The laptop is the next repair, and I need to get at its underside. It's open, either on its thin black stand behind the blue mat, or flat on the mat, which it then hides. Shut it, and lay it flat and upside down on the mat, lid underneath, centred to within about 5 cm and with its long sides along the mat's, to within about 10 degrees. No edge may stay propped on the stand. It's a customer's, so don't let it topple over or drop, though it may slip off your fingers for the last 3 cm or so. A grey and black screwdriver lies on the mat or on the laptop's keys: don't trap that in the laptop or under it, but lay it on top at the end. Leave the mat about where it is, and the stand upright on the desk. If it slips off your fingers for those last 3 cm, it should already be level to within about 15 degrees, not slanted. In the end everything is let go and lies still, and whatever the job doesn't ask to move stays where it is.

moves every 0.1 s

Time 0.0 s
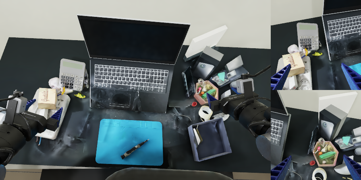C567 R587664321481559579597500523103e611634205 L428659305524554580596500472104e405637187

L501501500499498499500
L501502500498496497500
L502505502497492495500
L501509504495488493500
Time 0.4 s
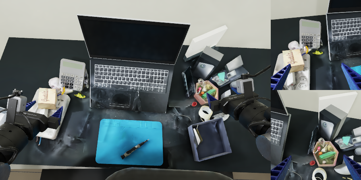C567 R587664321481559579597500523103e611634205 L427661305519557580598493482104e407640189

L503511506494487491495
L502512508494486491495
L504512509495486491495
L506512508494486491500
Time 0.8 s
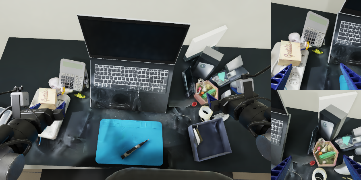C567 R587664321481559579597500523103e611634205 L428667308509563577598480504098e414647196

L507511507494486491500
L509509507494486491500
L511508505494486491495
L512506505494486491495
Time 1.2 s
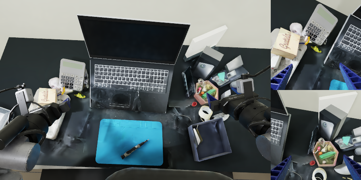C567 R587664321481559579597500523103e611634205 L431670310502569573592471525096e420653205

L513505503494486491495
L513504501494486491500
L514503499494486491500e500501521
L514501498494485491500e494498521
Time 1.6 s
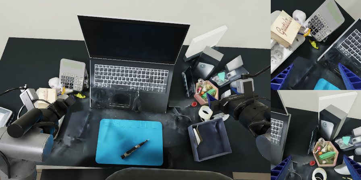C567 R587664321481559579597500523103e611634205 L436673309496577564577462551091e425656215

L512501495494486492495
L512500494494487491495
L512500492494486491495e499498518
L511499491494485491500e454479520
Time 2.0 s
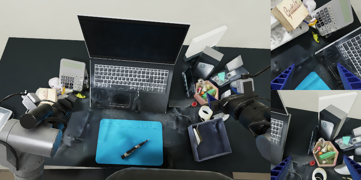C567 R587664321481559579597500523103e611634205 L441673306494583555558458570086e424654224

L510500489494487492500
L507500487493487493500
L512502485493487493495e459463523
L514504484494486493495e474471521
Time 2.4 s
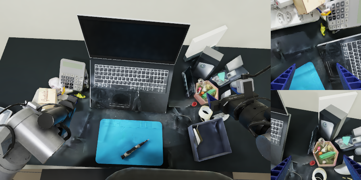C567 R587664321481559579597500523103e611634205 L445674300493589544535461585082e404641233

L522509484495488493493
L527512485495489493495
L522510488496492495500e498490517
L521510489496493496500e501492516
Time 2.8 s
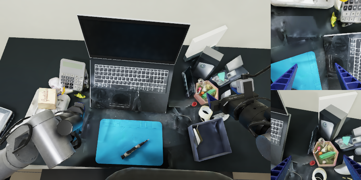C567 R587664321481559579597500523103e611634205 L455678294495593537517464592077e403637240

L526513488495490495500
L525513489496491495500
L524513489496492494493
L527515487495490493493
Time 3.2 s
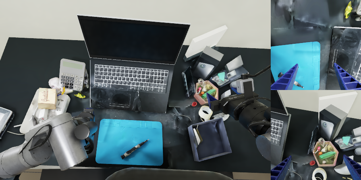C567 R587664321481559579597500523103e611634205 L465683288498595530500470595072e408639244

L524512489496491495500e510502510
L525512488496491495495e510502510
L528514488495490494500
L525513489496492494500
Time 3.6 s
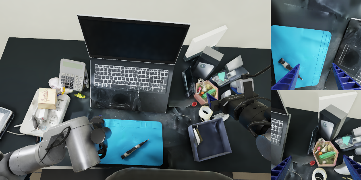C567 R587664321481559579597500523103e611634205 L476689283503597524484477596067e414642246

L524513489496491494500
L528515486495489493500e512504505
L525514487495491494500e507499509
L523513489496492496493
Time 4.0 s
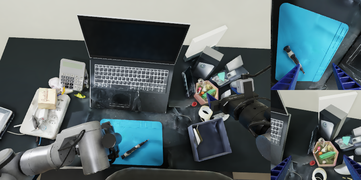C567 R587664321481559579597500523103e611634205 L486694278508598518469485594065e419644247

L527514488495490494493
L525513487495491494500
L519511490496492496500e506501504
L518509491497493496500e503497507
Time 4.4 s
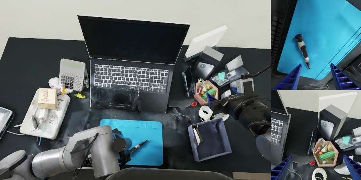C567 R587664321481559579597500523103e611634205 L496699273514598513455494589060e424647245

L513508495498495497500
L511507495498496498500
L509505495499496498500
L507503496499497498500e499496506
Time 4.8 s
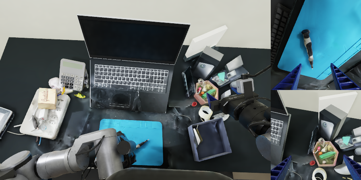C567 R587664321481559579597500523103e611634205 L500701271516598512450498587060e426648246

L506503496499498499495e497493510
L503503500500499500495
L504503499499499499500
L504502498
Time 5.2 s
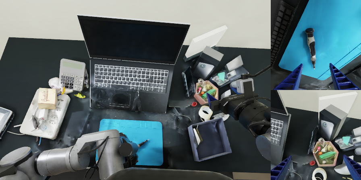C567 R587664321481559579597500523103e611634205 L502702270517598511448499586056e426647248

L505502497499498499500
L505503498499498499500e499495507
L503502499e496493509
hold
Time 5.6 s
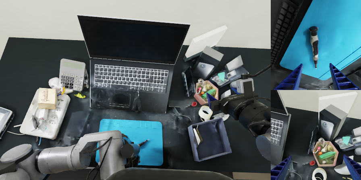C567 R587664321481559579597500523103e611634205 L503703270518598511447501585056e426646250

hold
hold
hold
L500506499
L501512499
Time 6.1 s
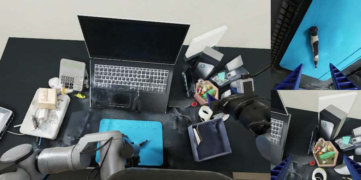C567 R587664321481559579597500523103e611634205 L504704270518598511447501585056e426646249

L500520498500499500493
L501524498500500500493
L500523497499500500491
L500520499500500500493
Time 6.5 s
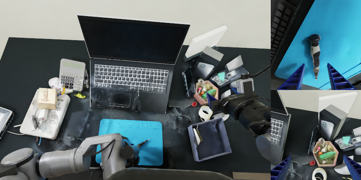C567 R587664321481559579597500523103e611634205 L504713269518598511446501584046e425647247

L500513499500500500473
L501508498499500500476
L501503499500501500467
L501500499500501500478
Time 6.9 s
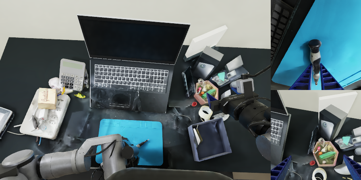C567 R587664321481559579597500523103e611634205 L503716269518598511446501584018e425648246

L501492499500500500483
L501485499500500500483
L502476501500500499483
L501472501
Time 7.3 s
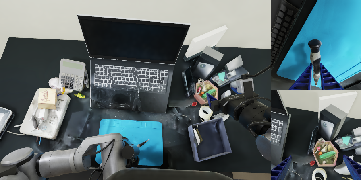C567 R587664321481559579597500523103e611634205 L503709269518598510446501584018e425647247

L501476502
L502483501
L501492501
L501497501
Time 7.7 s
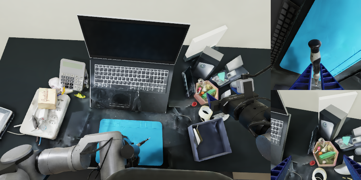C567 R587664321481559579597500523103e611634205 L503704269518598510446501584018e425646249

hold
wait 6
R496494503500500500495 L493500500500499500490
R492488506499500500495 L486500501500498500490
R486479510499501501486 L475502501500495500490
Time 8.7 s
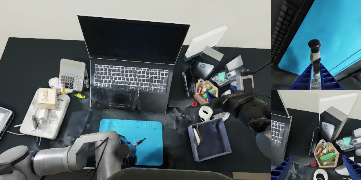C567 R586661322481559578597500523100e611633207 L501704269518598511445501583018e423645248

R482473513498501501488 L468502501500493500490
R483475512499500500494 L471502501500494500490
R484475512499500500486 L472502502500495500490
R482475513498500501486 L468502501500494500490
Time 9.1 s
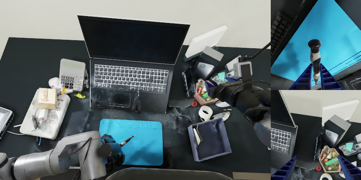C567 R578650328482562577598503521079e612630221 L487705271517598513437501578018e411641242

R480471515499500501492 L464502502500493500490
R481472514499501501486 L465502501500493500490
R481471514498501501486 L464502502500493500490
R481471515498501501492 L465502501500493500490
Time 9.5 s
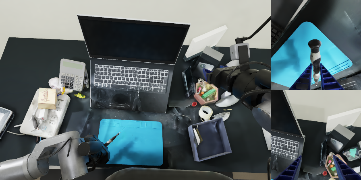C567 R571639334482563575598505519063e611625236 L472705272516598514430501571018e399635235

R482471515498501501486 L464502502500493501490e480486476
R481472514498500501487 L465503501499493500490e482486476
R481472514499501501493 L464503501500492500490
R481472514498501501485 L462503502500492501490
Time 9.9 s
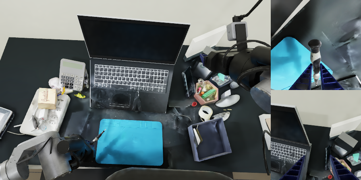C567 R564627340482565574598507518047e607617250 L458706274514598516423501564018e391628227

R481472514498501501486 L463503501499493500490
R481472514498501501492e491469525 L463503502500493500490
R480474515498501501486e491466522 L464505502500493501490e490484482
R482474517498501501487 L466506501500492501490e493488483
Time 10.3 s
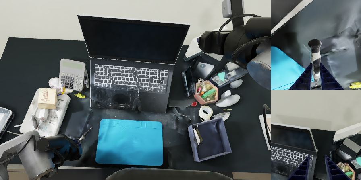C567 R556616346482567572598510516028e602605261 L444707275513598517417501556018e385619221

R481477515497501501493 L468506501500492501490
R479484518496502502490 L472510500499492501490
R476490522496503503490e477475518 L476513501499492500490
R478494520496502502494e480476514 L481512500500493500490
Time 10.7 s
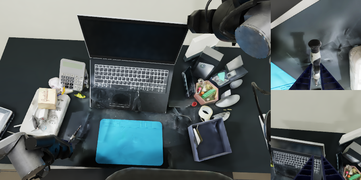C567 R548610353481570569598514513016e594597269 L435711276511598518412501547018e384616217

R479498521496502501493 L486510500500495501490
R476503524495503502494 L491510500500496500490
R475505525495503503500 L494511500500497500490e504509493
R477507524495503503500 L496509499e504509494
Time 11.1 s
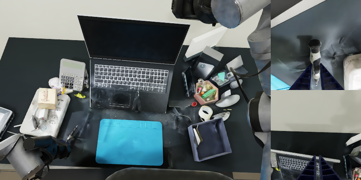C567 R537611364481574565598518508008e580590276 L431715276510598519409501542018e384618215

R480509520495503502500 L498505499
R484508516495503502500 L498503500
R490505510497502501500 L498502499
R494507507498501501492
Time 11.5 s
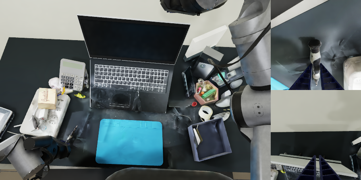C567 R531613370481576561598521504004e570586279 L430716276510598519409501542018e385619214

R495510505498501501492
R495511504497501501500
R495508504
R496506503499501501500
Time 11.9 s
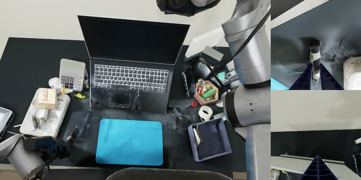C567 R529617372480578559597523502000e567586279 L430716276510598519409501542018e385619214

R498504502
R499504501499501500500
R499505501
R498505501499501500500
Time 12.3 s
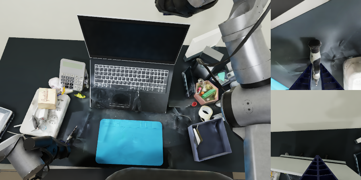C567 R529619372480579559597524501000e566586279 L430716276510598519409501542018e385619214

R499505501
R499504501
R500502500
R500502500
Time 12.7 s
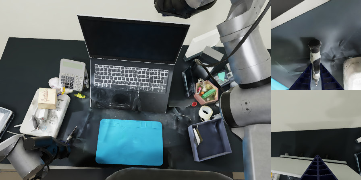C567 R528620373480579559597524500000e565586279 L430716276510598519409501542018e385619214

hold
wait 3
R500502492497501502500 L500500500500500500504
R499504485495502503500
R499505475493504505500 L500499500500500500517
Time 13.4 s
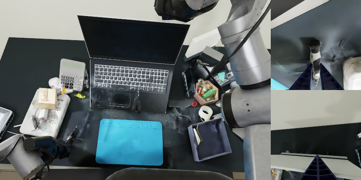C567 R528621368480581555596527496000e567588279 L430716276509598519409501542020e385619214

R498506467491505507500 L500498500500500500517
R498506474493503505500 L501498500500500500511
R498510473492504505500 L501493500500500500513
R498512466489507507500 L501487500500499500512
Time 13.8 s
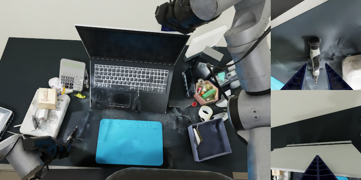C567 R527623357476584548592535485000e573592278 L430714276509598519409500542041e384618215

R499509473491505506500 L501489500500499500506
R499509474491506506500e517505496 L501485501
R499513468489509508500e522507494 L501479502
R500511477493506504500 L501484503500500499500
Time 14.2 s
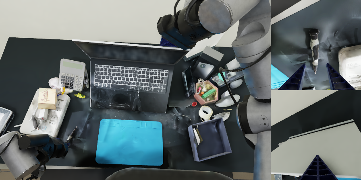C567 R526627346471587540586542470000e579596276 L430707277509598519409501541044e383613216

R500513477492506504500 L502488507501500497500
R499516470490510507500 L502486513502500497500
R500512479493506505500e518503493 L500490511
R499513481494507504500e520500493 L502492516502500497500e501503502
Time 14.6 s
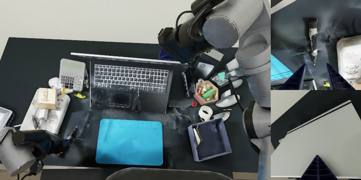C567 R525632337468589533579545458000e584599274 L430703280512597520409502541044e382611217

R501518476491513505500 L503491523502499494500e501504504
R499525471490513507500 L502489529504498494500
R499524475491514507500 L502489529504499494500
R499525477491514507500e520514486 L504489528503499494505
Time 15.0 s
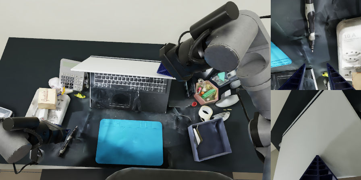C567 R524640327466589529563545437000e590606269 L432700290520595524409509541044e382611219

R499525479492514507500e520512485 L502489529503499494505
R501529480491515505500 L503489528503499494505
R500530480490515506500 L502490528504498494500
R500530483491514506500 L503489528504499494500e505512508
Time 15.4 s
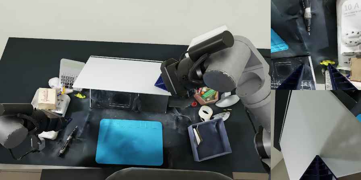C567 R523652319462589526539541417000e597613262 L434695302529591528410516541051e383613224

R500530486491515506500 L502489528503499494500e506513509
R500530489491515506500 L503489528503499494500
R500530490491515506500 L503490528503499494500
R500530492492516506500 L503489528503499494500
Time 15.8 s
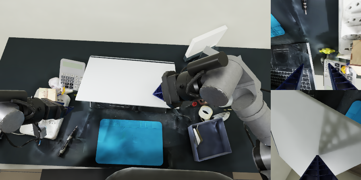C567 R523664315460588524515532407000e599622256 L435691313537587532411522541051e386618228

R500530494493516506500 L502489527503498494500
R500530496494517505500 L503489527503499494506
R500530498495518505500 L503490527503499494506
R499529499496517506500 L503489528503499494500
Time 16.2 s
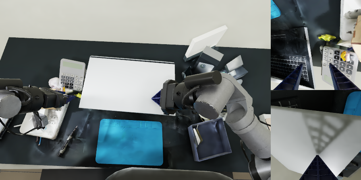C567 R523676315459587529487526404000e599630248 L436686324543582536413528541056e389621233

R500530500496517506500 L503489527503499494500
R500529502495516506500 L503489528503499494500
R500528503495516507500 L503489527503499494500
R502528507495517507500 L503489527503499494500
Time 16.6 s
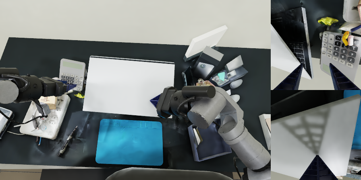C567 R523687317458584534461518409000e596638241 L438682336550577540415533541056e393623240

R502527508495517507500 L504489527502499493500
R503525511495517507500 L504489527502499493506
R503524512495517508500e483518486 L503489528503499494506
R503521512496516507500e483516488 L503489527503499494500
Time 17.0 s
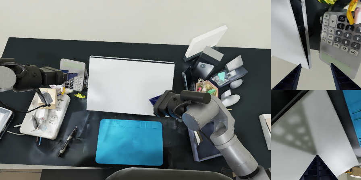C567 R523697322458582540439507421000e591644236 L439678347556571544418539542061e398625248

R503519512496514507500 L504489527503499493500
R503513510497510505500 L505490523502499494500
R504509507498508503500 L506492519501498495500
R506498505498507504514 L509494511501499497500
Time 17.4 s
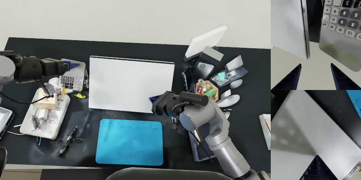C567 R523702325458580542429500429000e587647234 L441675355560565546420543542061e403625255

R509490503498507506507 L512497505
R514478505498510508510 L514498502
R517471506497512510506 L515499500
R512479505498507507505 L510499499
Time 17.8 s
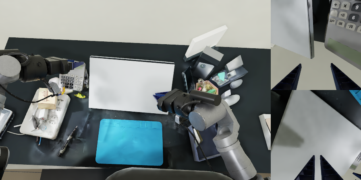C567 R528693327454576546421488441012e589647232 L445674356560565547420544542061e404625255

R514483510498507507515 L509501499
R519480516497510509514 L510500499
R520482517498509507508 L511500499
R519484518498508507518 L510500499e504506499
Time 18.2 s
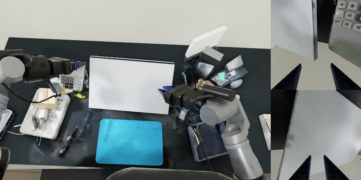C567 R535686332451572549416477451030e591646232 L448674356560565547420544542061e404626255

R521483522497509509517e498498507 L511500499
R523483524497510508509e497498509 L511499499
R518485520498509507516 L509499500
R515487516499507506515 L508500499
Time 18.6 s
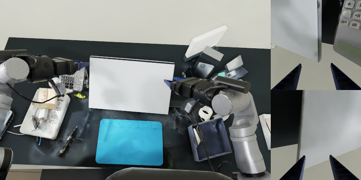C567 R543680340450569553414466462053e590645236 L451674355560565547420544542061e405627255

R512490514499505506508 L507500499
R511492512499504505500 L506500499
R510493509499504503500 L506500499
R507494507499503502500 L505500499
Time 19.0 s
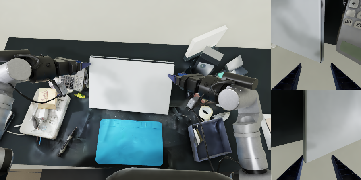C567 R546677344449566555414460468057e591644238 L453674355560565547420544542061e405628255

R505496505499502502506 L504500499
R505496505500502502506 L504500500
R505496504 L504500500
R504496504500502501500 L504500500
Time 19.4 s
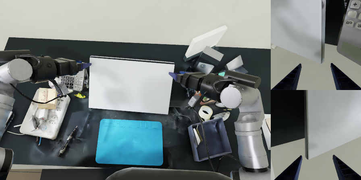C567 R548676346449565555414458470062e591643238 L453674355560565547420544542061e406628254

R505496504 L504499500
R505497504499502501500 L504499500
R504497504 L504499500
R502498502 L502499500
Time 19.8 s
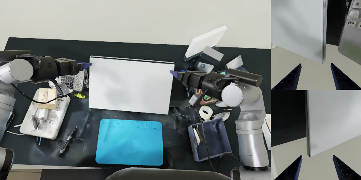C567 R549675347449565556414457472062e591643239 L454674355560565547421544542061e406628255

R502498501
R502499500
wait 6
R496505504 L504505503
R492509508 L508510506
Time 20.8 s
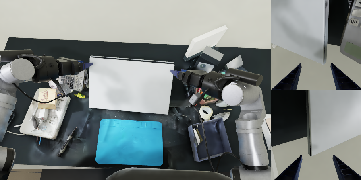C567 R549676348449565556414457473062e590643240 L456675356561564547421545542061e407628255

R486515512 L512515509
R485516513 L513516511
R489511508 L509511507
R491508505 L507508505
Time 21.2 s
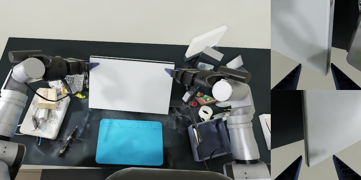C567 R544681353449565556414457473062e586643244 L460680359561564546421545542061e412630259

R489508506 L508508506
R491506504 L507506503
R493502502 L505502501
R493501501501499500500 L506501500
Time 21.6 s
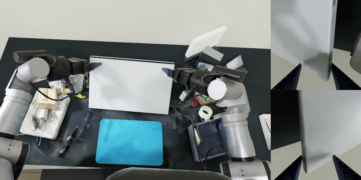C567 R542682354449565556414457472062e584643245 L462682360560565547420544541062e414630259

R493496496503498501500 L506497496503501499500
R495492492505498501500 L505492492506502498500
R496491491506497502500 L504491490506503498500
R496491492505497502500 L504491491504503498500
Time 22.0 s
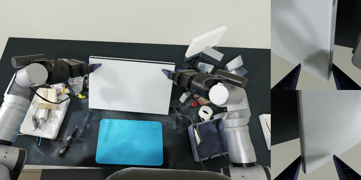C567 R541680352447561559415458468064e585645241 L462680358562561550422542545063e412632256

R496495495503498501500 L504494494502502498500
R496498498 L504497497
R496499499 L504499498
R496499499 L504499498
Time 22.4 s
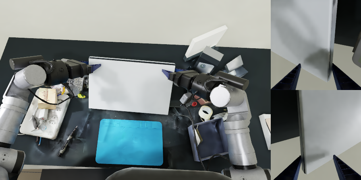C567 R541679351446560560416458466064e585645240 L462679357563559551422542546063e411633254

R496499499 L504498499
R496499499 L505498499
R496499499 L504499499
R497499499 L504499499
R497499500 L504499499
R497499500 L504499499
R497499500 L504499499
R497499500 L504499499
R497499499 L504499499
R497499500 L504499499
R497499500 L504499499
R497499500 L504499499
R498495494502497502493 L503494494502505498495
R498490489504493503493 L502490488504508497495
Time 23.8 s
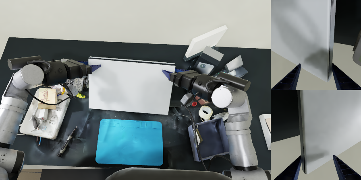C567 R541678350444558559417458462062e586645239 L462678356565558549425542551062e410633254

R499485483505488504489 L500485482505512495489
R499482478506484505491 L500482478506516494490
R499483477507483505489 L499483477506517494489
R499485477507483504491 L500484477506518495492
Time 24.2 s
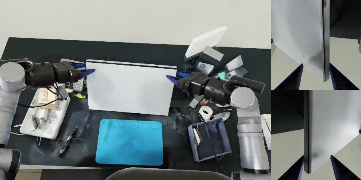C567 R542672341429549551430460441052e591644237 L460672347579549538441541570053e409632254

R498487477506482503491 L500486477506518496491
R498488477506482502493 L501487477507518497493
R497490477507482500492 L501489477507518499492
R499492478508483499495 L499492479508517500494
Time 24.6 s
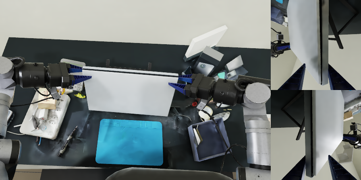C567 R541668332418544536447466422044e593641240 L460667338587544522461535585045e410628259

R499495480508485498491 L500495480509515501491
R497497482508486496492 L501498481509514503493
R496499483508487496483 L502500482508513504484
R496501484508488496487 L502501484508511504486
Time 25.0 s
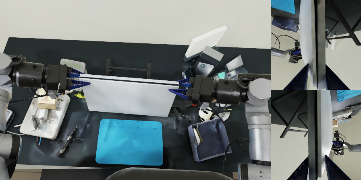C567 R539665323413544522466480408030e594639242 L461665329590544507483521596031e411625261

R499502484508490495477 L499502484508509504476
R499503484507492495478 L499502485507508503477
R499503486505494496480 L499502487506506502479
R499503489504495497481 L499502489505505502480
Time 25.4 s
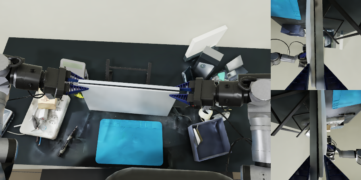C567 R538665318413547517476490404026e596638241 L460665324589546502492510599027e408626259

R499503492503496498481 L499502493504503502481
R500503494503498498490 L499502495503502502475
R500503495502498498490 L499502495503502501475
R500503495502498498490 L498502496503502501476e492496495
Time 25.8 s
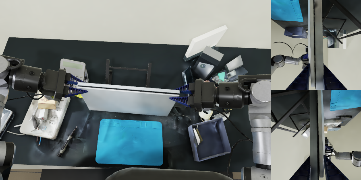C567 R538665315413547516479495402025e596639240 L460665321588547501496506600025e407626257

R501503495502498498490 L498502496503501501490e491495495
R501503495503498498490 L498503495502501502490
R501503496503499498490 L498502496503501502490
R501503498 L498502499
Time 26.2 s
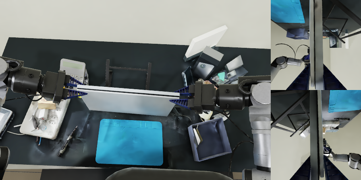C567 R538665313414548515482498402024e597639238 L460665319588548500498503600024e404626255

R501502500 L498502501
R501502501 L498502502
R501502501 L498502502
R501502502 L498502502
R501502502 L498502502
R501503501 L498502502
R501503501 L498502502
R501502502 L498502502
R501502502 L499502502
R501503501 L499501502
R501503501 L498501502
R501502502 L499502502
R502501496503498499490 L499500496503502501490
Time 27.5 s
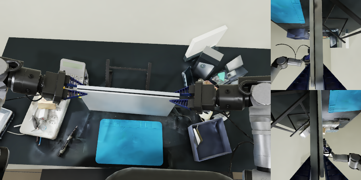C567 R538665312414548515482499402024e597640237 L460665318588548500499501600024e403626254

R502500490506496498490 L498498490506504501490
R503496481511494497490 L499495480512505501490
R505492475515494497490 L500492474516505501490
R507491474518496498480 L503490469517504500490
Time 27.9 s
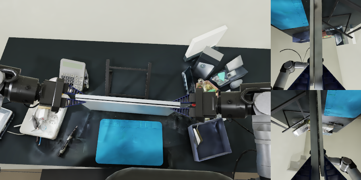C567 R538665303415549516492517402021e599642229 L459665309587549502506484599021e398628243

R508491473519497499480 L504489469519502500480
R508496472519498499481 L504494467520500500480
R507499472519498499490 L504497467519500499481
R507504471519498499490 L503503467519500500490
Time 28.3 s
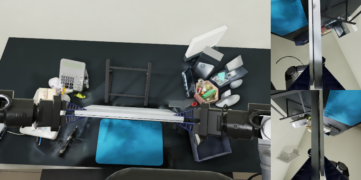C567 R540664291415546525497543410021e598645212 L461664295587546515507457590021e394633221

R506506472519498499490 L503505468519501500490
R505511474518499499490 L502509471519501500490
R504515475518499499490 L501513473518501500490
R503520478516498498490 L501519476516502501490
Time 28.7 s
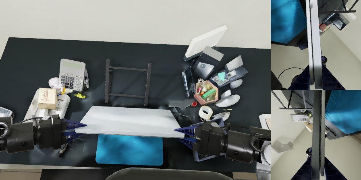C567 R540670280415540534501566425021e592648196 L461670283588541525508435575022e398637203

R503525480515498498490 L501523478515503502490
R503516488508499499490 L501514486509502501490
R502516486506495497490e501497493 L501514484506506502490
R500521482510490494490 L502519479510511504490
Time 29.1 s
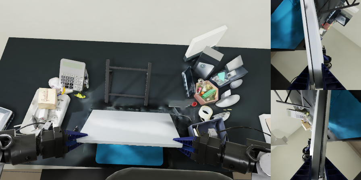C567 R540678273414538534509577437023e588648190 L461678277588539526515424563024e402639197

R500516486505493496490 L502513484506507502490
R499515487503492494500 L503514485504509505500
R498521483506488491500 L504519481506513508500
R496522482507485490511 L505521480506516509511
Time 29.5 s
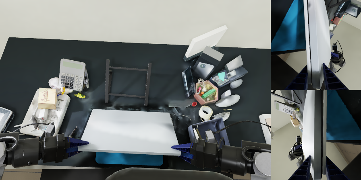C567 R540686267414545526526580445029e590647190 L461686271587546518531421552030e402640198

R495520483506484490509 L506519482506516509508
R493517486506485490515 L508516485506516510515
R496516490506486489510 L506514488506515510510
R496517490506486488514 L506514489506514510515
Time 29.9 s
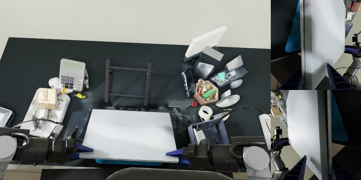C567 R537694261418557511549578460047e592647194 L463694264581558504553423536048e401639202

R496518491506487488510 L506516489506513511510
R496519492506488488515e509496508 L507517490506513512514
R496520492506488487510e508497507 L507518491506513512510
R496522493506489485516 L507519492506512513516
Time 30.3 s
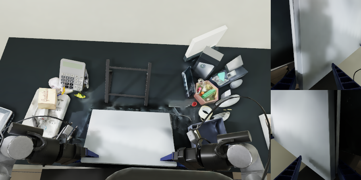C567 R536701257428569503566570474064e595646196 L464701261571570496570431520065e400639204

R496521494506491486512 L506518493506510513511
R497512497504494492506 L506509495503506507506
R499510498503496493508 L504507496503505505508
R500512499503496492507 L503510497503505507507
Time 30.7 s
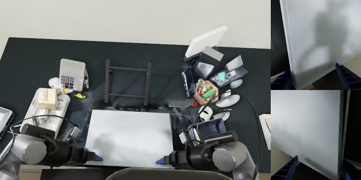C567 R535708255439580500579560486079e594647197 L465708258559580495580441507081e400640205

R500511499503496493500 L503509497503505507500
R503507500503497495500 L500505498503504504500
R505505500503498496500 L498503498502503503500
R506504501502498497500 L497502499502502502500
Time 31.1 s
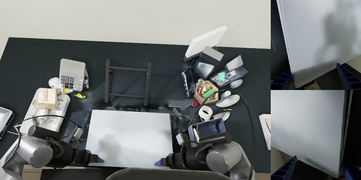C567 R535711254446584500584554492084e594647198 L464711258552585495585448500085e400640206

R506502500501499497500 L497500499501501502500
R507502501501499497500 L495500499501501502500
R508502500502499497500 L495501499501502502500
R506502500501499497500 L496500498
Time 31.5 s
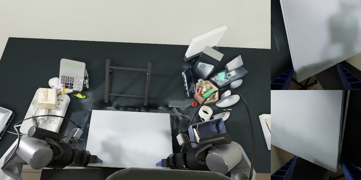C567 R537712254449586500586551495084e595646197 L463711258550586496586450498085e400639206

R506501500501500497500 L496500499500501502495
R506501501501500497500 L496500499500501503495
R504501501 L498500499
R503501501
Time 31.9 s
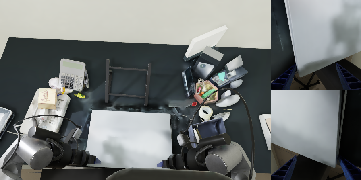C567 R538712254451587501587549496084e595646197 L462712258548588496588452497082e399639206

R503501501
R503501501
R503501501
R502501501
R502501501
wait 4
R502499501500500497500 L499498500500500503500
R503497500500500495500 L497497500500500505500
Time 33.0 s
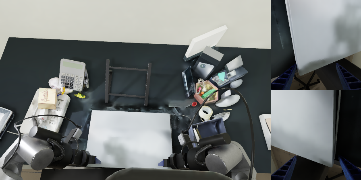C567 R539712254454589501589546495084e595646198 L462711257546589496589454497081e399638207

R503490499500499495500 L493492501502503508500
R505485500500499494500 L487487502502505512500
R506477503500499495500 L484482506503507513494
R506471503e519488516 L482481509504509512494
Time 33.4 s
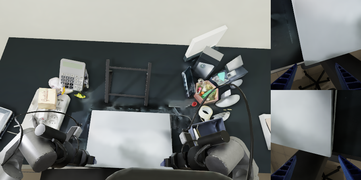C567 R542705254460592499592540495084e598645202 L457705258531595496594469489077e396636213

R510470506e526482516 L477488513503510511492
R513471507 L473494517503510510495
R517473509 L469499519503509510492
R520474510e524476512 L468502519503508510494
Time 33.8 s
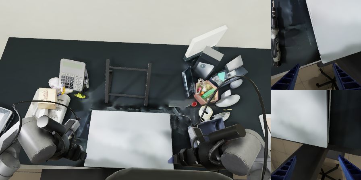C567 R547694257460592499592540495084e605639206 L448702264519598496595481475069e394633220

R519478510e526472512 L468504519502507509492e490483519
R516483508 L472503517502506508495e490483517
R511488505 L478503514502505507500
R507493503e511484504 L483502511501504505495
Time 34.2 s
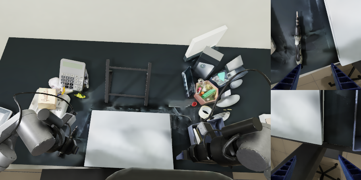C567 R554686260460592500592540495084e613630209 L438703271507600498593492465061e391628227

R504495502e512483505 L484502509501503505495
R503497500 L485502508501502504500
R502498500 L488502507501502503500e495490507
R502498500 L489501506501502503500e495490507
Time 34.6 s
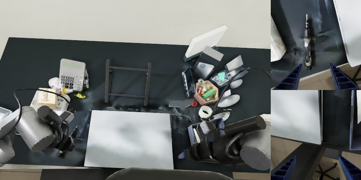C567 R555685260461592500592539495084e616626210 L434703274503600499592497461058e390625229

R501498500e505491502 L492501504
Re505491502 L493501504501501502500
L492501505
R499500498 L492501505501501502500
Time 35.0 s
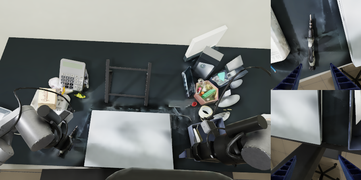C567 R556685261461592500592539495084e618624211 L432703275501600500591499459058e389624230

L492501505
L493501504500501502500e498494505
L494501503e498494505
L496501502
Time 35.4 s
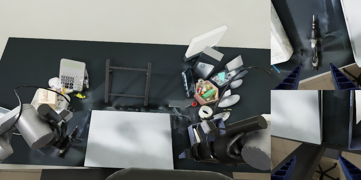C567 R555685261461592500592539495084e618624211 L431704276500600500591500458058e389623231

L497501502
L497500502
L497500502
L498500501
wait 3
L499506500500500500495
L498512501500500500495
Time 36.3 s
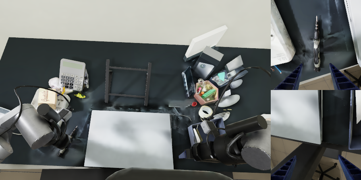C567 R555685260461592500592539495084e618624211 L429705277499600500591501459055e389623231

L499519499500500500493
L500523499500500500495
L501522498499500500491
L501519498499500500493
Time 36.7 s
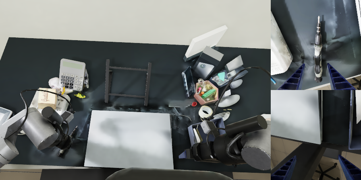C567 R555685260461592500592539495084e618624211 L429713277499600500591501459045e391627230

L501513499500500500473
L501508499500501499476
L502503499500501499468
L502501498499500500479
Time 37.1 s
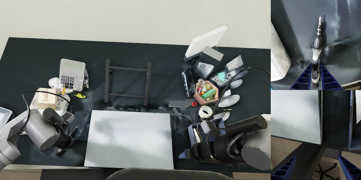C567 R555685260461592500592539495084e618624211 L429716277499600501591501458018e392628230

L502493498499500500483
L502485499500500500483
L501477501501500500483
L502473501
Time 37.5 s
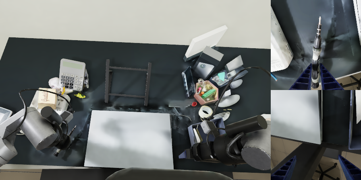C567 R555685260461592500592539495084e618624211 L429709276499600500591501459018e390625230

L501478501
L501484501
L501492500
L501497500
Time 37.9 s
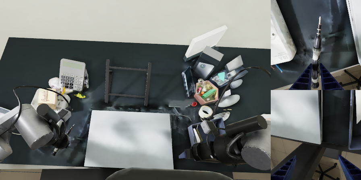C567 R555685260461592500592539495084e618624211 L429704276499600501591501459018e389623231

hold
hold
L508500500
L515500501
L527500502
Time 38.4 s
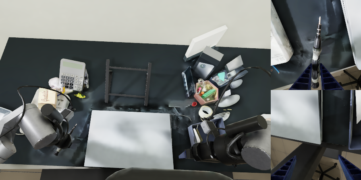C567 R555685260461592500592539495084e618624211 L433704277498600500591502460018e391625233

L535500503
L529500502
L527500502e510504518
L532500503e514505523
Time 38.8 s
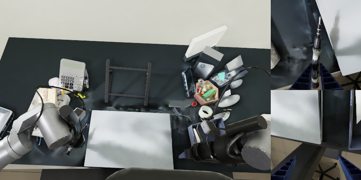C567 R555685260461592500592539495084e618624211 L443704277498600500592502460018e395629238

L535499504
L534500503
L535502503
L532502502e518501523
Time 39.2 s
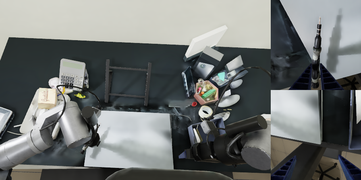C567 R555685260461592500592539495084e618624211 L457704278499600501591501459018e405634246

L528504502e514497523
L524505503
L522506502
L512504501
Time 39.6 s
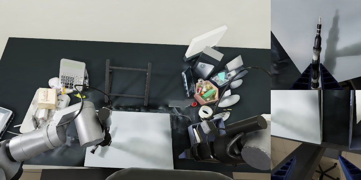C567 R555685260461592500592539495084e618624211 L468706278499600501591501459018e411635253

L509504500e504493511
L510506501e504492513
L508506502
L507505500
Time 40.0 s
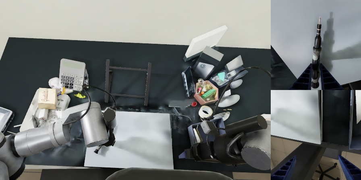C567 R555685260461592500592539495084e618624211 L472708279499600500591501459018e414633257

L507503500
L506502501e502494508
L505503501e501493509
L503503501
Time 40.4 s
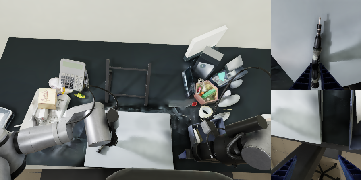C567 R555685260461592500592539495084e618624211 L474709279499600501591501459018e415632259

L504503500
L505503500
L503502500
L503501500e500497503
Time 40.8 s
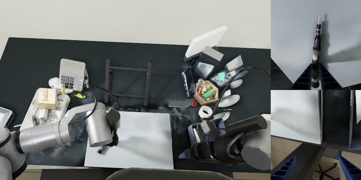C567 R555685260461592500592539495084e618624211 L474710279498600500591502459018e416632259

L503501500e500497503
L502501501
L502501500
L502501500
L503501500
L503501500
L502501500
L502501500
L503501500
L503501500
L502501500
L502501500
L503501500
L503501500
L502501500
L502501500
L503500500500501499517
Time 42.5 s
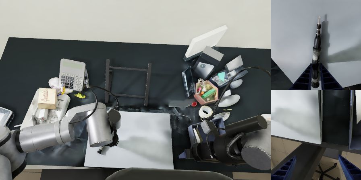C567 R555685260461592500592539495084e618624211 L474710279498600500591502459019e416632260

L503499500500501499517
L502493500500500499528
L500486500500500500517
L497475501500500500510e494483509
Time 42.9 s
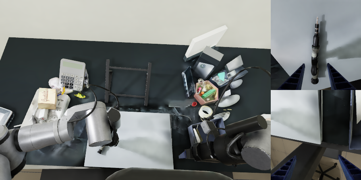C567 R555685260461592500592539495084e618624211 L475706278499600500591501459048e415630261

L495468500e491478511
L490465502
L487464500
L488472501
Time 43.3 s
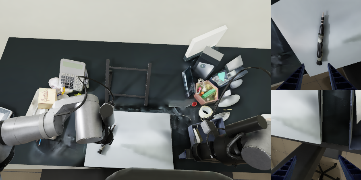C567 R555685260461592500592539495084e618624211 L470693279499600500591501459049e410621264

L491481501e489477505
L495491500e494483505
L498497501
hold
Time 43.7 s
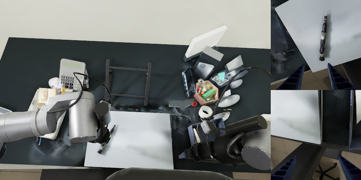C567 R555685260461592500592539495084e618624211 L469689279499600500591501459049e408616265

hold
hold
hold
hold
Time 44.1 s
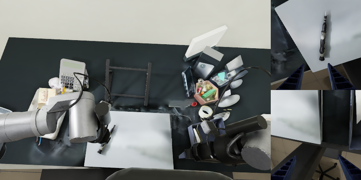C567 R555685260461592500592539495084e618624211 L469689279499600500591501459049e408616265

hold
hold
hold
hold
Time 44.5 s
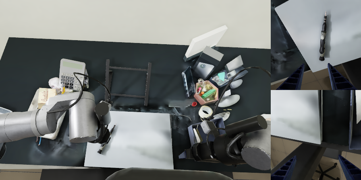C567 R555685260461592500592539495084e618624211 L469689279499600500591501459049e408616265

hold
hold
hold
hold
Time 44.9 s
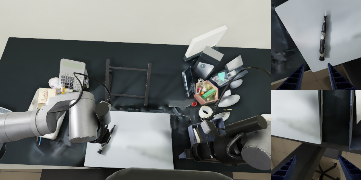C567 R555685260461592500592539495084e618624211 L469689279499600500591501459049e408616265

done
